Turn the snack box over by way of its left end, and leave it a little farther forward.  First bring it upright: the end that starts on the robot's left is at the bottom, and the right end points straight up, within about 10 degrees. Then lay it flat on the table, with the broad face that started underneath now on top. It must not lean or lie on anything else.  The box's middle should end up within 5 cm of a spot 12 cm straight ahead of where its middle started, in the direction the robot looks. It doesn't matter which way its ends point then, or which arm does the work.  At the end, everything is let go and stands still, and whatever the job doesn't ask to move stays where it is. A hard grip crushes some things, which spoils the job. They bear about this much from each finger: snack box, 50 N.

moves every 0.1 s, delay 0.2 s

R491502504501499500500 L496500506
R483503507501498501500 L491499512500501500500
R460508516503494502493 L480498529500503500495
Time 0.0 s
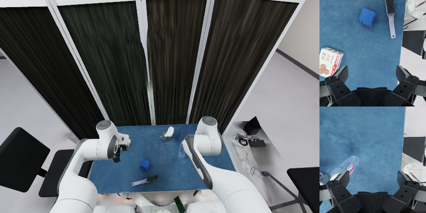C546 R554716349500600501501501400085e557631230 L427714346498600502503502400085e432632227

R439513524505492504493 L468499545499505500495
R421519532506490505487 L458502559498506501491
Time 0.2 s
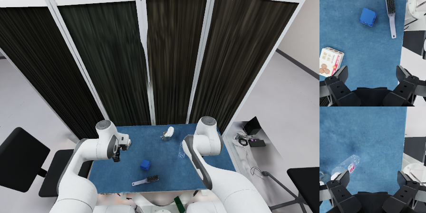C546 R549715351500600504505504400082e557631231 L425712349499600504502504400082e431631228

R413525535505489506493 L452506568496507501495
R411528536505488506486 L451510573496507502490
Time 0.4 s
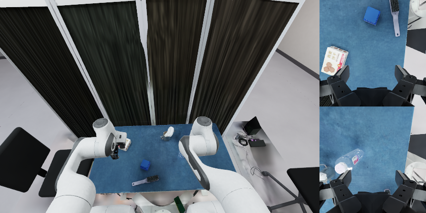C546 R541716354498600507509508401078e558630233 L421711354500600506500506400080e431629233

R412529537504488507492 L451512574495508502494
R412528539505488507485 L452515574496509502489
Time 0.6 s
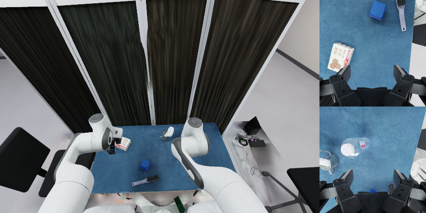C546 R527719358495599511516512402072e558628238 L414711362500600505498505400075e430626242

R412528540505487507493 L452516572496509502494
R412529541506486507485 L453519571497509502488
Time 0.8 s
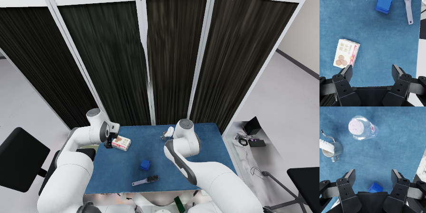C546 R515723363491598515523517404064e557626246 L407713372500600504494504400069e428624254

R411530541506486508492 L454522570497510501493
R411532540506484508483 L457529568498510500486
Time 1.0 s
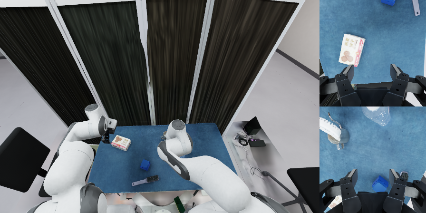C546 R499726369486597520530523408053e554624256 L398715383499600503489503401061e426623268

R412534540507483508491 L459535567498511499492
R413537540508481509482 L463545563498511499485
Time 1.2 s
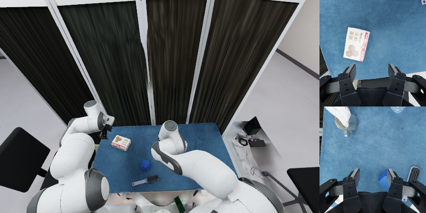C546 R486730373481596523537528411045e550623266 L392718392498600502484502401054e425625279

R413540541509480509489 L465552559498511499492
R414544540510478510478 L470561552498511499485
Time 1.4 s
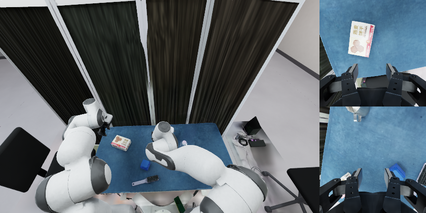C546 R476733377477594525542533415040e547624273 L387722397498600502480502402050e424627286

R415547540511477510487 L474567546498511499492
R417553539513474511473 L480573537499510499492
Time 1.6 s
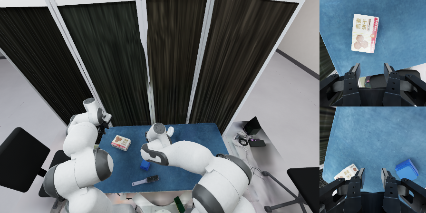C546 R461739382468590528551541425025e541627286 L381732406498600501473500404039e422632298

R420557539515472512484 L485576531499509499500
R430564536517470513483 L491576523500506498500
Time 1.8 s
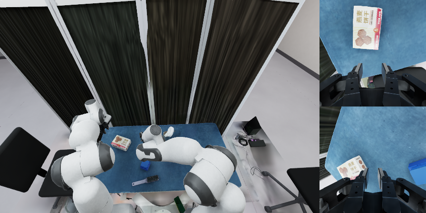C546 R449746386459587529559549436011e536632298 L378743410498600500469499405034e420636306

R439569535518468515500 L495574518500504498500
R458560529515474514500 L498559513501502498500
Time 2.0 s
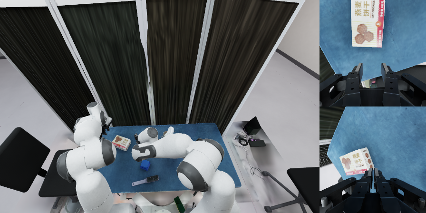C546 R439754389450582529566557452002e534641311 L376754412498600500466499406034e419641312

R472549524512480513500 L499545510
R484530518507489510500 L500525509
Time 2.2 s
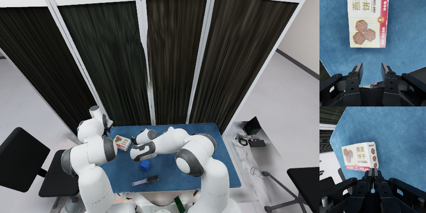C546 R433763391442577526569564466002e538652325 L376763413498600499466498406034e418645317

R489513511504494506500 L501511508
R490501506503497504499 L501503508
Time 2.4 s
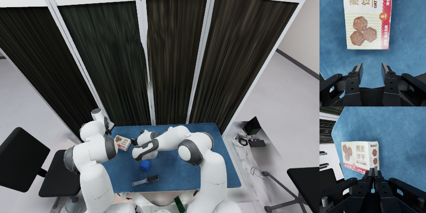C546 R432769394437574525568568471002e540658331 L376767413498600499466498406034e417646318

R491494502502498502499 L501501507
R493493500502498501499 L502502505
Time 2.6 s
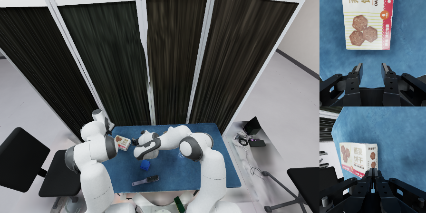C546 R431771395436572525567569472002e542662334 L375767414498600499466499406034e417647319

R496497499 L502504503
L501505502
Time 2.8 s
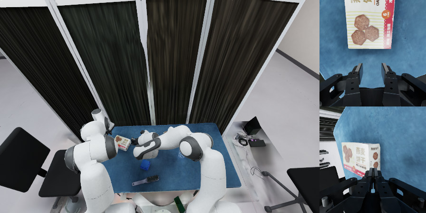C546 R430769395435572525566570472002e542662334 L376767415498600500465500406034e417647319

L500504502
R501502501 L500503502
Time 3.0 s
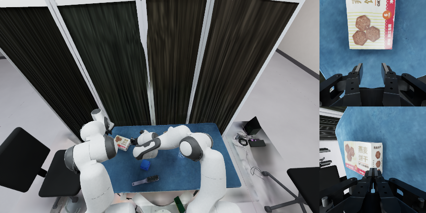C546 R429768395435571525566570474002e542662334 L376767415500600501465500406034e417647319

R501502501 L500502501
R502502501
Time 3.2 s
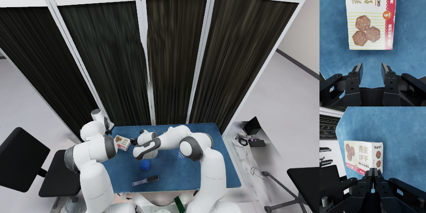C546 R429768395434571525566570474002e542662334 L376768415500600500465500406034e416647319

R502502501
R501502501
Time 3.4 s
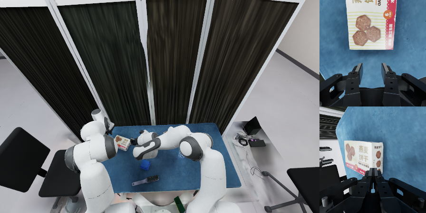C546 R429768395434571525566570474002e542662334 L376768415500600500465500406034e416648320

hold
hold
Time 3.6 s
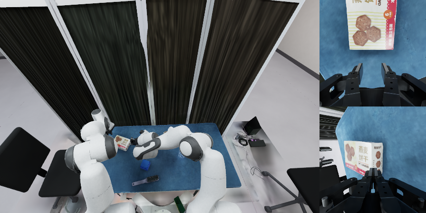C546 R430769395435571525566570474002e542662334 L376768415500600500465500406034e416648320

hold
hold
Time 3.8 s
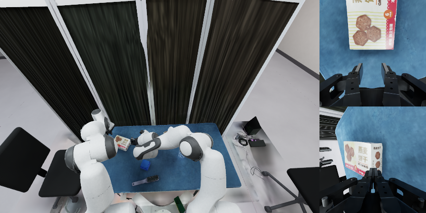C546 R430769395435571525567570474002e542662334 L376768415500600501465500406034e416648320

R494517502 L501513500
R489534504500501501499 L501528501499501500500
R483544507 L503538500
R477549509 L505544499
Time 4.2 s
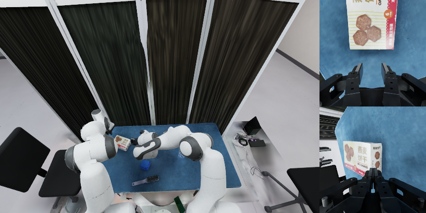C546 R429772395435572525567570474002e541665336 L376771415499600500465500406034e416649321

R475539511 L506535498
R475525512 L507524498
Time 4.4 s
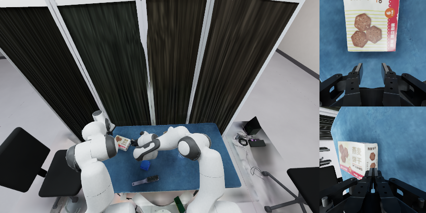C546 R428778395435572525567570474002e539669337 L376775415499600500464500407034e416651322

R481510512 L504511498
R487500510 L503502499
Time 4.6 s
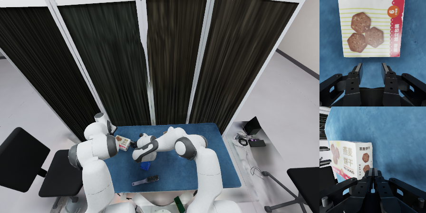C546 R424785396435572525566570473002e535676339 L378782415499600499464499407034e416653325

R493496508 L501498499
R496496505 L501497499
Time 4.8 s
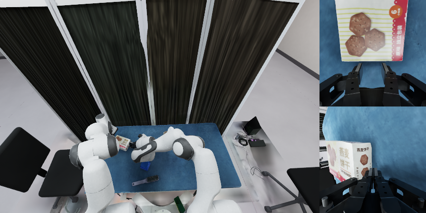C546 R422785397434571525566570473002e534677339 L378782415499600499464499407034e416654325

R497498503 L501497499
R498499501 L501497499
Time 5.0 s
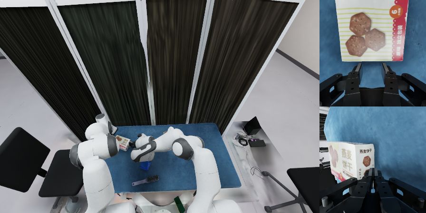C546 R422785398434571526566571473002e534677339 L378782415499600500464499407034e416654325

R498500500 L501497498
L501497498
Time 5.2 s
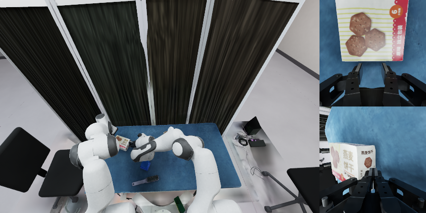C546 R422784398434571526565571474002e534677339 L378782415499600500464499407034e416654325

L501497498
L501497498
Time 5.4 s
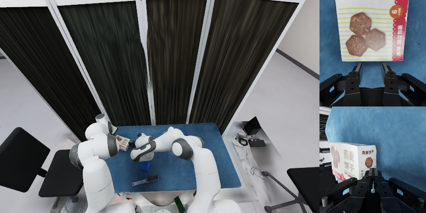C546 R422784398434571526566571474002e533677339 L378782415499600500464499407034e416654325

L501498498
L501498498
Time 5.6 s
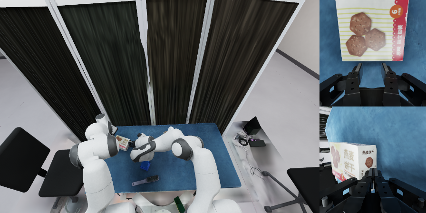C546 R421784398434571526566571474002e533677339 L378782415499600500464500407034e416654325

L501499497
L501500497
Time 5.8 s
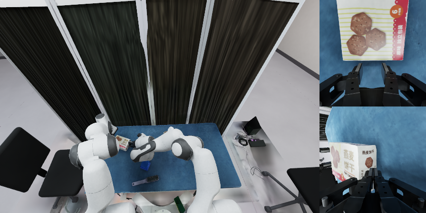C546 R421785398434571526566571474002e533677339 L378781415499600500464500407034e416654325

L501501497
L501501497
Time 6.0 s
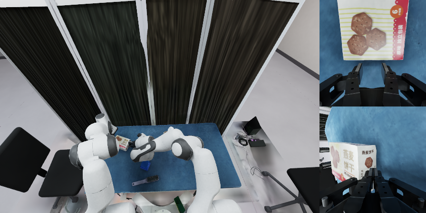C546 R421785398434571526566571474002e533677339 L378781415499600500464500407034e416653325

L501500498
hold
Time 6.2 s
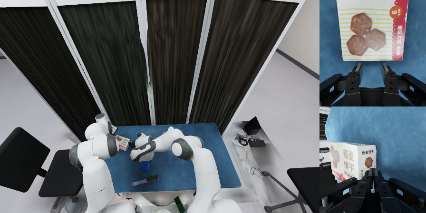C546 R421785398434571526566571474002e533677339 L378781415500600500464500407034e416653325

hold
hold
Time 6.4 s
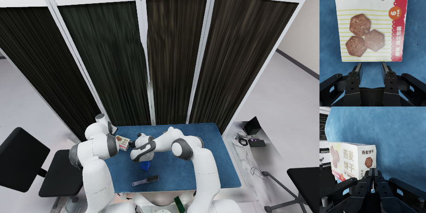C546 R421785398434571526566571474002e533677339 L378781415500600500464500407034e416653324

hold
hold
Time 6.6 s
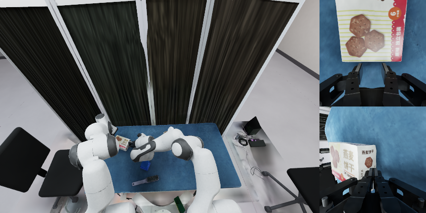C546 R421785398434571526566571474002e533677339 L378781415500600500464500407034e416653324

hold
R494499502 L506501497
R488498505 L513501495
R485498506 L516500493
R483499507 L517499493
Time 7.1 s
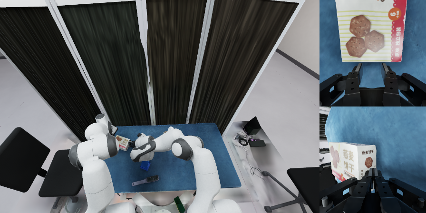C546 R421784398434571525566571474002e533677339 L379782414500600499464500407034e416653324

R488495505 L514499495
R490490503 L513500495
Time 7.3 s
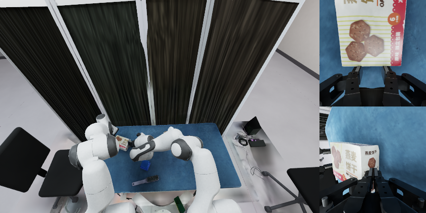C546 R419784399435571525566570473002e531677339 L380781414500600501463501407034e416652324

R495479500 L518501493
R499469499 L522503491
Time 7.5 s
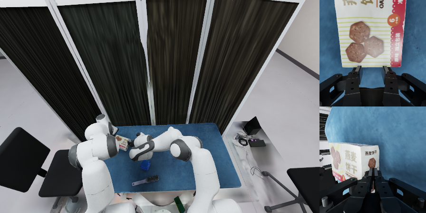C546 R419784399435571525566570473002e531677339 L380781414500600501463501407034e416652323

R505458496501501500499 L530505487497500498500
R510450493501501499499 L539507483496500496500
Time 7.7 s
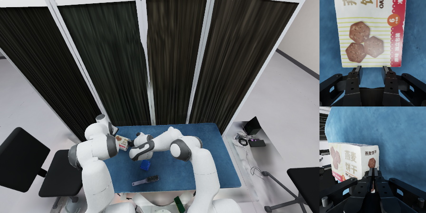C546 R420782400435572525566570473002e531675338 L380781414499600502463502407034e417651323

R511445491 L546510479495500494500
R509444491501500499499 L552512476495500493500
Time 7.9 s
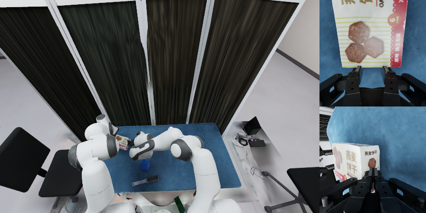C546 R421779399436572525567569472002e532672337 L382781414500600502463502407034e417651323

R502447493 L551513476494500493500
R494453496 L549512476494500493500
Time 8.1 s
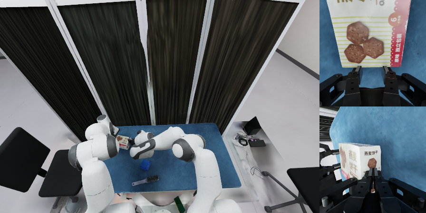C546 R425771399437574525568568472002e535664333 L386782412503600501463502407034e417651323

R483462500500500501499 L542512479494500492500
R475472503 L536512482494500492500
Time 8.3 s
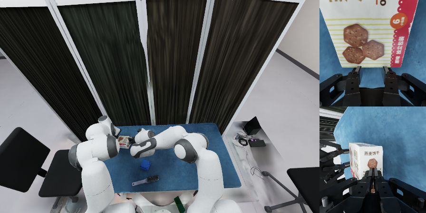C546 R425766398438574525569567473002e535660331 L389784411504600501463502407034e417650323

R470481506 L528511486494500493500
R467489509500500500499 L521511490494501493500
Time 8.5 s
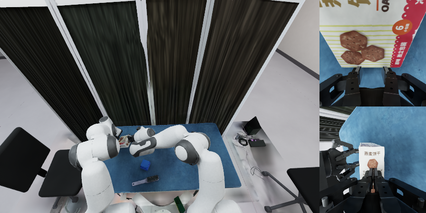C546 R423758399437574525568568473002e535656328 L392785409507600499465502407034e418650323

R468497509 L516511493495501493500
R470502508 L513510497495502493500
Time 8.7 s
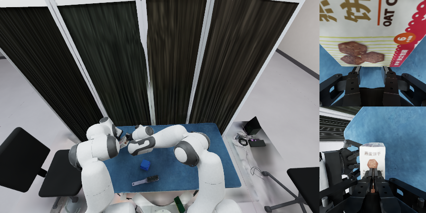C546 R419755400437574526568568473002e532655326 L393786408509600498465501406034e417651323

R476507506498500499499 L511508500496502494500
R482510506 L508505504497502496500
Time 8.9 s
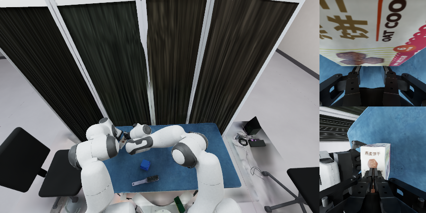C546 R415752401437574526568568473002e529655325 L393788407511599497465501406034e416651323

R487512506498500498499 L498501511498502497500
R489513506 L489499516498502497500
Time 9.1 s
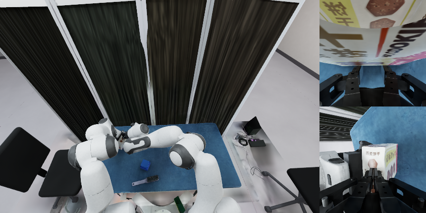C546 R412752401438574525569567472002e527656325 L393788406512599496465500406034e416651323

R490513505499500498499 L477498520
R490513505 L467498524
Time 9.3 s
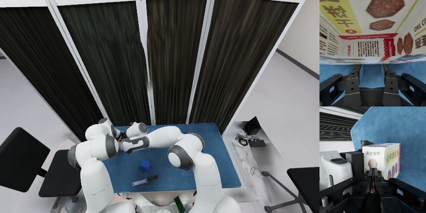C546 R412751402438575525569566472002e526656324 L393787406513599495464500407034e415651323

R488512506498500497499 L463483528
R486512507497500496499 L463468529
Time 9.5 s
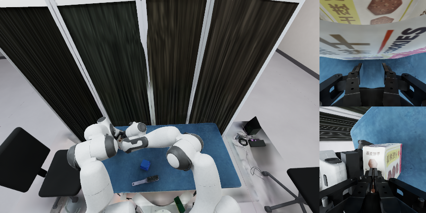C546 R410751402439575525570566472002e524656324 L388784409514599495464500407034e413652323

R481512509496500493499 L463449529499491501500
R477511511496500490499 L461434528499481503500
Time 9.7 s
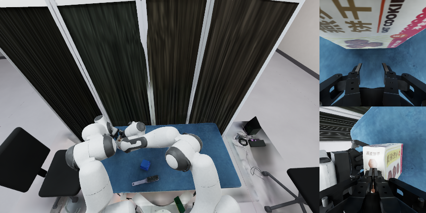C546 R409751403441577524571564471002e522657323 L383779412516599495465501406034e412652323

R475511512496499489499 L461425524497467505510
R474511512497499489499 L463421520497458506510
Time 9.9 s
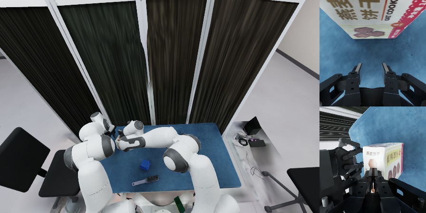C546 R406751404445581521574559468002e518657321 L378770415515599497474501403034e411651321

R478511512498499491499 L468428516496453506517
R484512513499499493499 L474437514496451507508
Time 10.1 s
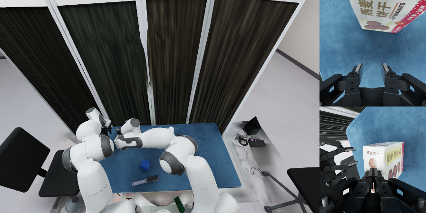C546 R403750404449584519577554467002e515659320 L372757418514599499495499400044e411649319

R491503512501499495499 L484453511496451506514
R497493511502500496499 L491464509496450506507
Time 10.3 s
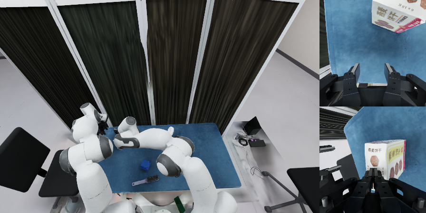C546 R401751404451585517579552467002e513661320 L368749419512599500514498401051e412647317

R512480502501500494499 L500477505495452506513
R525470493499499492499 L507484501495454506507
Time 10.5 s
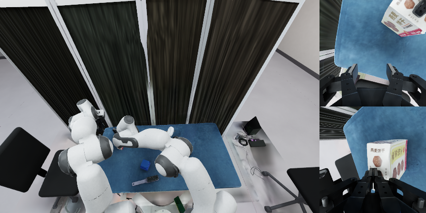C546 R400750405452586517579551467002e512662320 L366742420510600502538498408058e413645316

R548462478498499489499 L516491496496456506513
R568456466498499487499 L523496491496457506507
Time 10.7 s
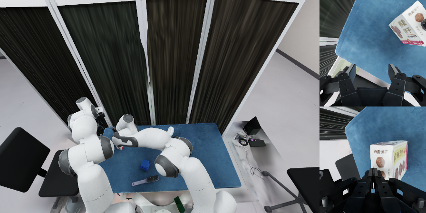C546 R401746405453587516580549466002e512660319 L367739420508600502559497419064e415644316

R585459454498499487499 L533502483496462506513
R596464446498499487499 L539506478497466507507
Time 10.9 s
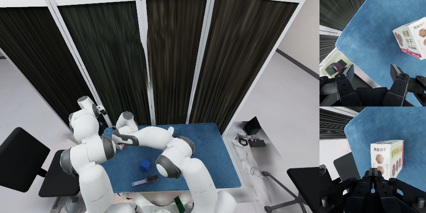C546 R408737402458589514583545466002e517652315 L372738420506600501579496438071e418643315

R600471440499499488499 L543511474498473507514
R600476436498498489499 L546514472498478506507
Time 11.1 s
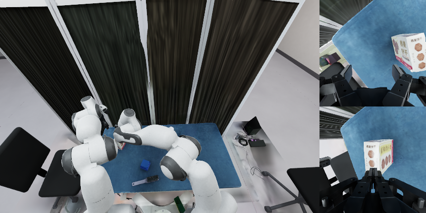C546 R420730397463592513585539465002e524643308 L379739418505600500588496452078e421641313

R598480433498498491499 L544518471499486505507
R595482433498497493499 L541520472499492505500
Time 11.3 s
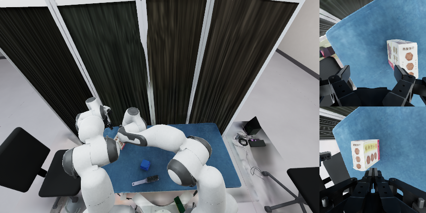C546 R434726390468594512587534464002e531635299 L387741415504600499592496462085e424638310

R592483436499498494499 L530521477500496505500
R590485438499498494499 L522521482500498505500
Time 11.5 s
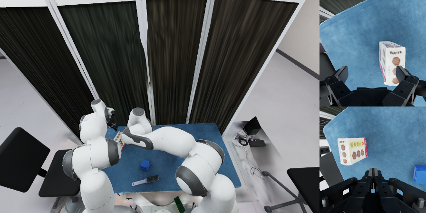C546 R446722382471595510588531464002e538629289 L394745412503600499594497465085e427636307

R573489449500498495499 L510513489500498504500
R558493460500498497499 L501506495500498504500
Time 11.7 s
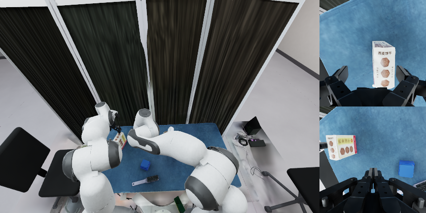C546 R456719376473596509589528464002e543626281 L398747409503600499594497466085e428635306

R536499475 L496500499500498504500
R520504486 L495497502501499504500
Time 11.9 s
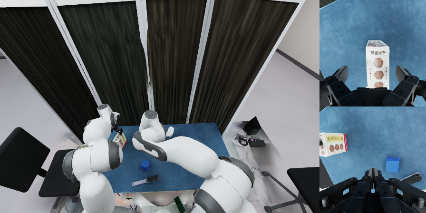C546 R466716369476597509590526464002e548624270 L399750408503600498594497466085e428635306

R510508494 L495496502501499504500
R506509498 L495497502501499504500
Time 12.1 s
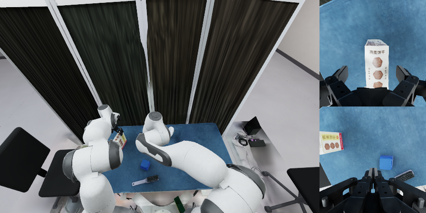C546 R469716367476597509590526464002e550623267 L399750408503600499594497466085e428635305

R504507500 L496498501500499503500
R503503502
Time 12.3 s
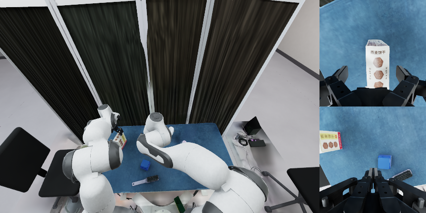C546 R470717366476597509590526465002e550623267 L399749408502600499594498466085e428635305

R500500502
R498499502
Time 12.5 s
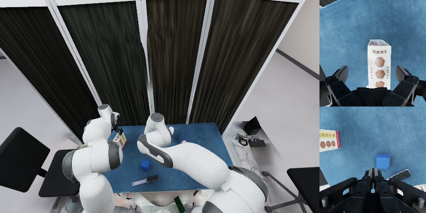C546 R471718366476597508590525466002e550623267 L398749408500600499594499467085e428635305

R498499501
hold
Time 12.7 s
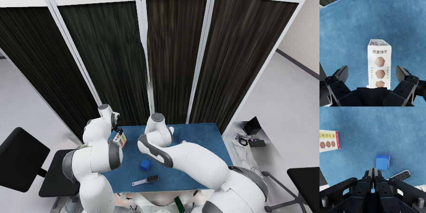C546 R471718367476597509590526466002e550623267 L398749408500600499594500467085e428635305

hold
hold
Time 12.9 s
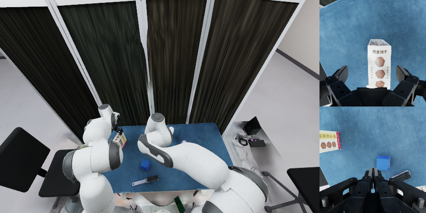C546 R471718367475597509590526466002e550623267 L398749408500600499594500467085e428635305

hold
hold
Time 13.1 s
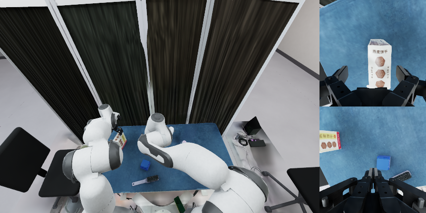C546 R470718367475596509590526466002e550623267 L398749408500600499594500467085e428635305

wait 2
L504505497500499501500
L508509493501498501500
L509515491
L509517491
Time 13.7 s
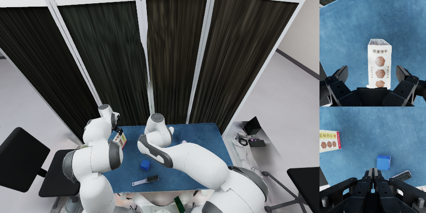C546 R470718367475597509590526466002e550623267 L399750407499600499595501468085e429635305

L507515491
L504513494
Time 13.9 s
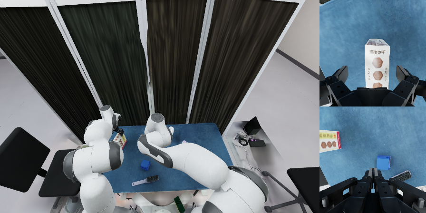C546 R470718367475597509590526466002e550623267 L400752406499600499595501468085e429635305

L502510498
L501510500
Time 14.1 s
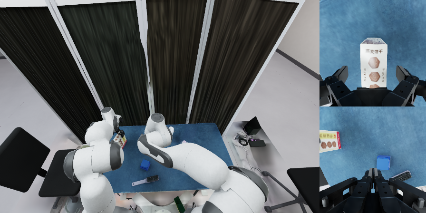C546 R470718367475597509590526466002e550623267 L401755405498600499595501468085e429635305

L501510502
L502511503
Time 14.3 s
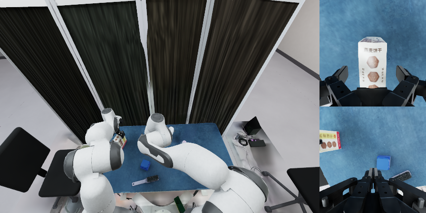C546 R470718367475597509590526466002e550623267 L401756404498600499595501468085e429635305

L502511503500499499490
L502511504500499499490
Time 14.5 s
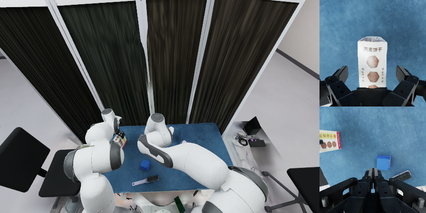C546 R470718367475597509590526466002e550623267 L401757404498600499595501468085e429635305

L502510505500499499460
L502508506500499499460
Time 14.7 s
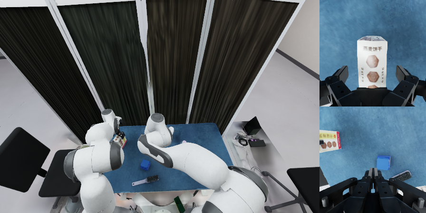C546 R470718367475597509590526466002e550623267 L401757404498600499595501468074e429635305

L502507506500499499460
L502506506501499499462
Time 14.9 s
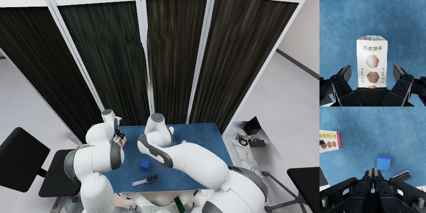C546 R470718367475597509590526466002e550623267 L401758403498600499595502468052e430635306

L502506506501499499476
L502506506500499499482
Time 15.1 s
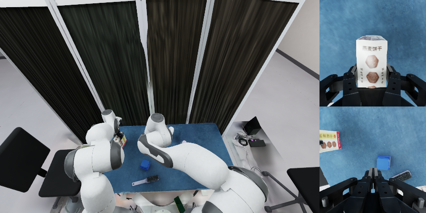C546 R470718367475597509590526466002e550623267 L401758404498600499595502468039e430635306

L502506505500499499483
L502506505500499499483
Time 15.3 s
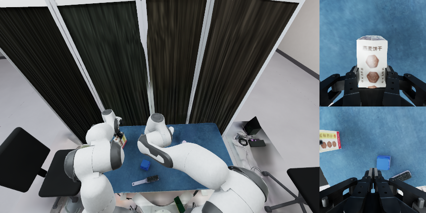C546 R470718367475597509590526466002e550623267 L401758404498600499595502468039e430635306

L502506505
L502506505
L502506505
L502506505
L502506505
L502506505
L502506505
L502506505
L502506505
L502506505
L502506505
L502506505
L501497506
L501488506
L499473512500493498490
L497457519500488498490
L495457524499482493490
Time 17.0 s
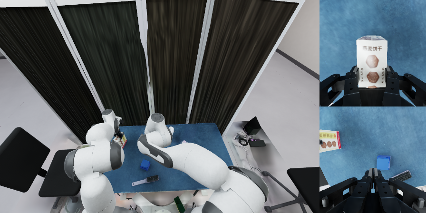C546 R470718367475597509590526466002e550623267 L401757405498600499595502470039e430635306

L493462527498479488490
L491475526497479481490
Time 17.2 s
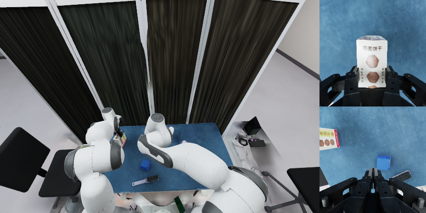C546 R470718367475597509590526466002e550623267 L401752408499600499597500478039e429635306

L489487525496480478490
L489497525497482476490
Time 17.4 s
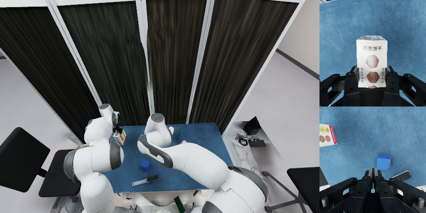C546 R470718367475597509590526466002e550623267 L401746411508600500599492489039e428636307

L491502526498485475490
L495503526500487474490
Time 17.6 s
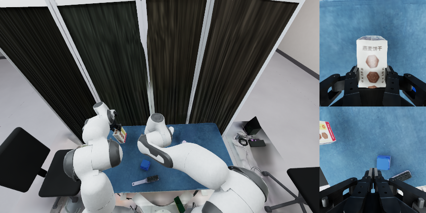C546 R470718367475597509590526466002e550623267 L399746414522597501597478504039e425639311

L497502526502488473490
L497501526504489472490
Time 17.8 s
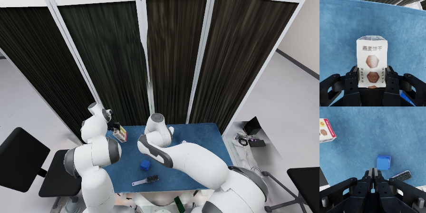C546 R470718367475597509590526466002e550623267 L398748416531595502594469510039e423641313

L497501525506489472490
L497502525507489473490
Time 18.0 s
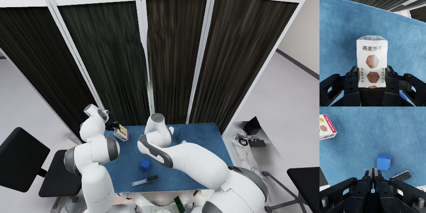C546 R470718367475597509590526466002e550623267 L397750419543590506588457518039e419644317

L497503525508489473490
L497508526509493473490
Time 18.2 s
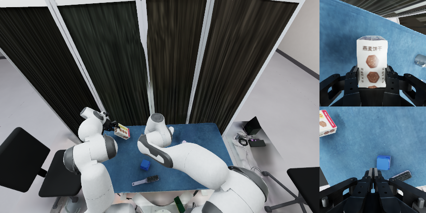C546 R470718367475597509590526466002e550623267 L396752422554583513580445523039e415647319

L497512528511496473490
L497509524510499478490
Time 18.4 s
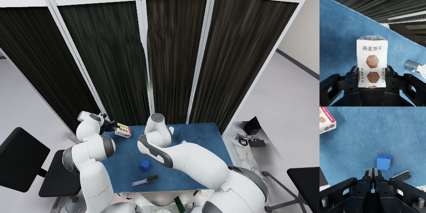C546 R470718367475597509590526466002e550623267 L396754425563576519571435527039e411651321

L498506519509501482490
L499504514508503489490
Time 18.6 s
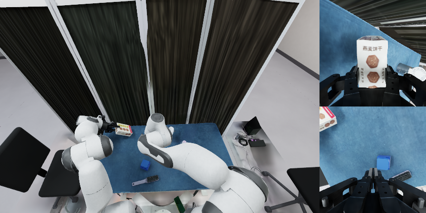C546 R470718367475597509590526466002e550623267 L395758427570567524562426526039e407656324

L501501512507503493490
L502499510506503496490
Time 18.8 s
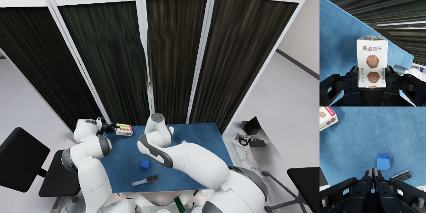C546 R470718367475597509590526466002e550623267 L394762428574562526557422525039e404660326

L503498509506503496490
L502496508506503497490
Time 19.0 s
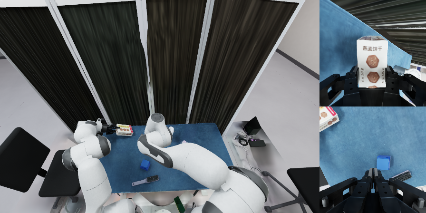C546 R470718367475597509590526466002e550623267 L395765429575561526556421525039e403662327

L501495508506503497490
L499492508505502497490
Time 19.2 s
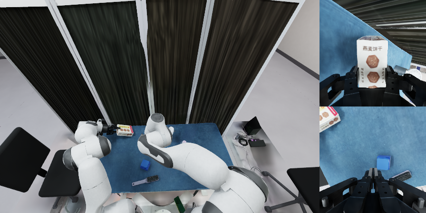C546 R470718367475597509590526466002e550623267 L395766429575561526556421525039e402663327

L499490508505502497490
L499489507505502498490
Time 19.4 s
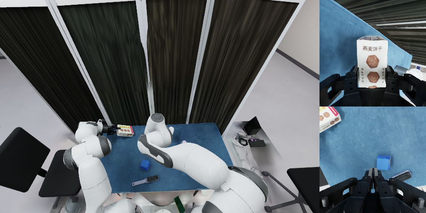C546 R470718367475597509590526466002e550623267 L395767429575560526556420524039e402664328

L499489507505502498490
L499489507505502498490
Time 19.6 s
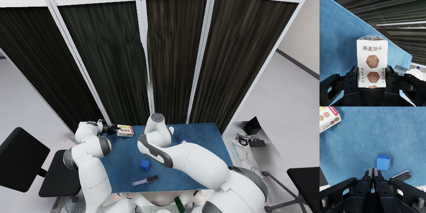C546 R470718367475597509590526466002e550623267 L395767429575560526555420524039e402664328

L499489507505502498490
L500490506504502498490
L500492504503502498490
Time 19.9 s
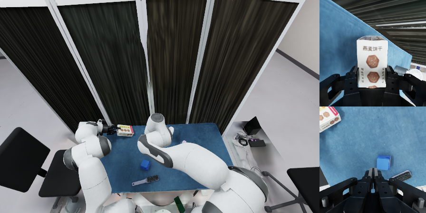C546 R470718367475597509590526466002e550623267 L395766430576560526555420523039e402664328

L500495502
L501498500
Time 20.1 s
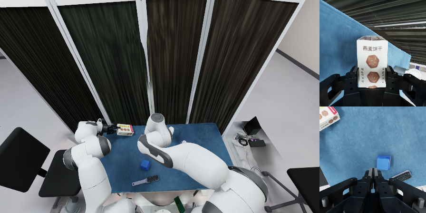C546 R470718367475597509590526466002e550623267 L395765430576559527555419521039e401664328

L501500499
hold
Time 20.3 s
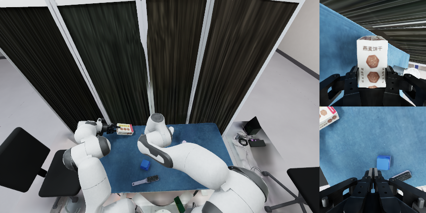C546 R470718367475597509590526466002e550623267 L395764431577558527555418519039e401665328

hold
hold
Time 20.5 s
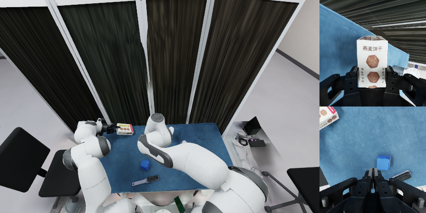C546 R470718367475597509590526466002e550623267 L395765431577558527554418519039e401665328

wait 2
L500503499
L500507499
L500509499500500500514
L500511500
L498515500500499500522
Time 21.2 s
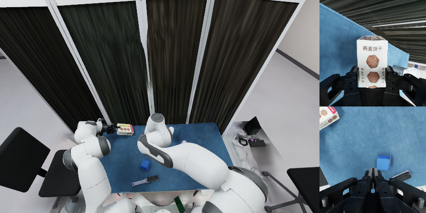C546 R470718367475597509590526466002e550623267 L395765430577558526554418520039e401665328

L495518500500499500516
L493525500500499501525
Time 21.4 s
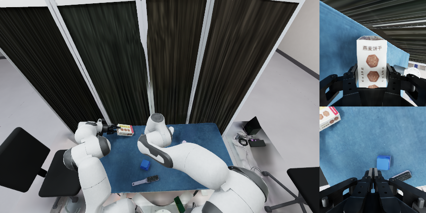C546 R470718367475597509590526466002e550623267 L395767430578557526554418520053e401666328

L492530500500500501518
L491531501501500501524
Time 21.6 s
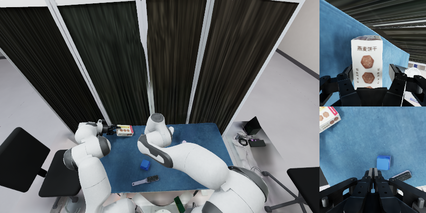C546 R470718367475597509590526466002e550623267 L395770429578557526553418520067e400668329

L490530502501499501512
L488523502501499502507
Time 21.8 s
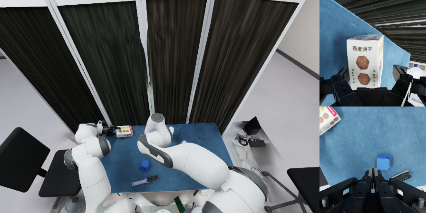C546 R470718367475597509590526466002e550623267 L394774429578557526553418520081e399670330

L486516502
L481509500
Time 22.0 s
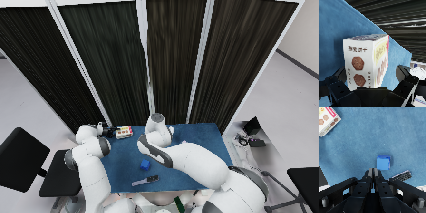C546 R470718367475597509590526466002e550623267 L393777428578556526553417520085e398672330

L476504498
L470499495
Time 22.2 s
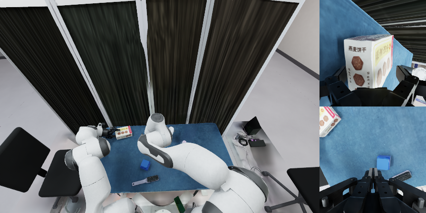C546 R470718367475597509590526466002e550623267 L390778428578557527553418520085e397673330

L465495491
L462481487
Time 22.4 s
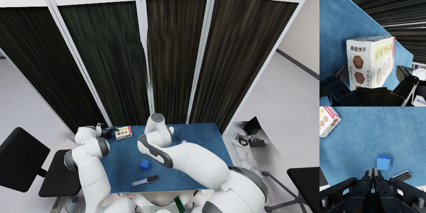C546 R470718367475597509590526466002e550623267 L388778428577556528553417519085e396673330

L460470485498502502500
L465459485497503503500
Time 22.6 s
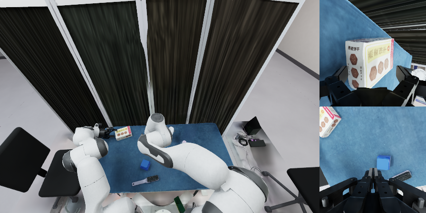C546 R470718367475597509590526466002e550623267 L381775427578555530552416519085e393673328

L472449486497502503500
L483460489496502504500
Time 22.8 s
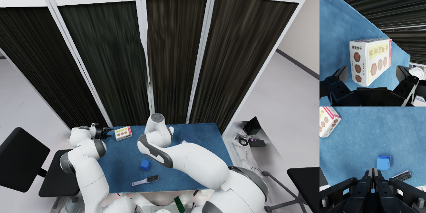C546 R470718367475597509590526466002e550623267 L376769425578554530552416517085e391672327

L493475490495501504500
L499491491495501504500
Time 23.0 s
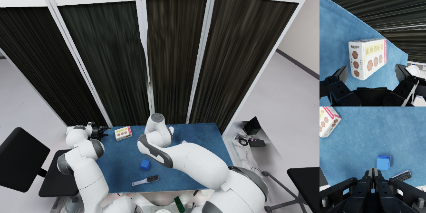C546 R470718367475597509590526466002e550623267 L373762425578554530552416516085e391670325

L502502491494501503500
L502506490494501503500
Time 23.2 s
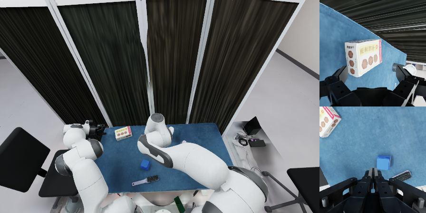C546 R470718367475597509590526466002e550623267 L372759425578555530552416516085e391669324

L502506490494501503500
L502504492495500502500
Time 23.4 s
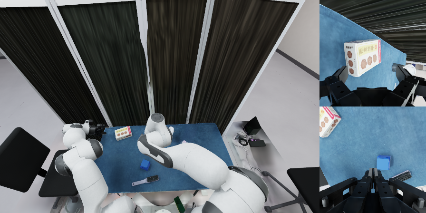C546 R470718367475597509590526466002e550623267 L372760424578556529553417517085e391669324

L501502495497500502500
L500500497
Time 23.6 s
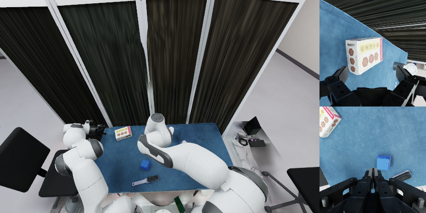C546 R470718367475597509590526466002e550623267 L373761423578557527553418519085e391669325

L499498498
L499497499
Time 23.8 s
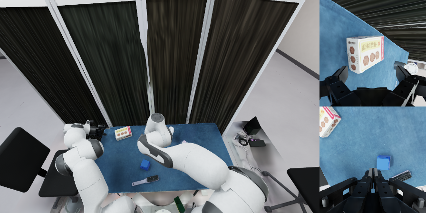C546 R470718367475597509590526466002e550623267 L373762423578557526554418519085e391669325

L499498500
hold
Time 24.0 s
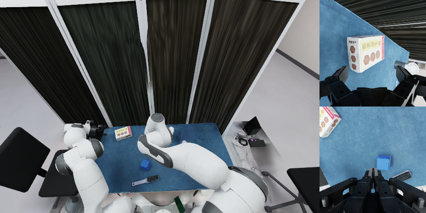C546 R470718367475597509590526466002e550623267 L373761423577558526554418520085e392668324

hold
hold
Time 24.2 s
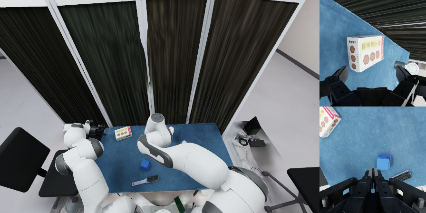C546 R470718367475597509590526466002e550623267 L373761422577558527555419520085e392667324

hold
hold
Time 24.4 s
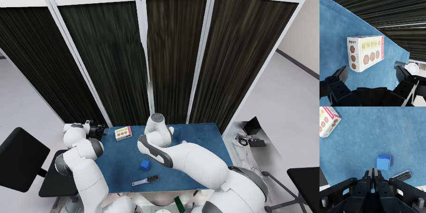C546 R470718367475597509590526466002e550623267 L373761422577558527555419520085e392667324

hold
hold
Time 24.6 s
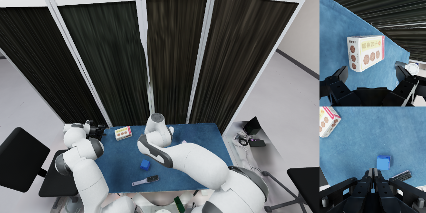C546 R470718367475597509590526466002e550623267 L373761422577558527555419520085e392667324

hold
hold
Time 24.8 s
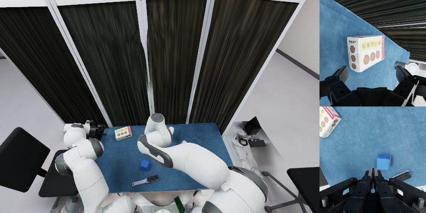C546 R470718367475597509590526466002e550623267 L373761422577558527555419520085e392667324

hold
hold
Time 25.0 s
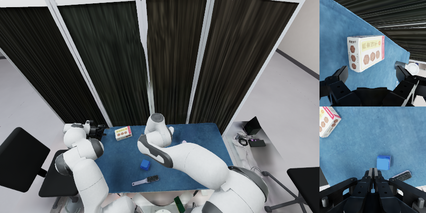C546 R470718367475597509590526466002e550623267 L373761422577558527555419520085e392667324

hold
hold
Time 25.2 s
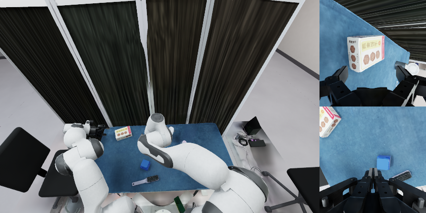C546 R470718367475597509590526466002e550623267 L373761422577558527555419520085e392667324

hold
hold
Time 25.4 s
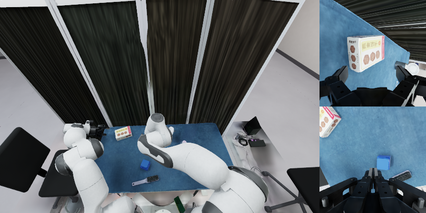C546 R470718367475597509590526466002e550623267 L373761422577558527555419520085e392667324

hold
hold
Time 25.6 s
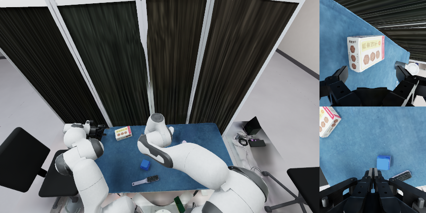C546 R470718367475597509590526466002e550623267 L373761422577558527555419520085e392667324

done
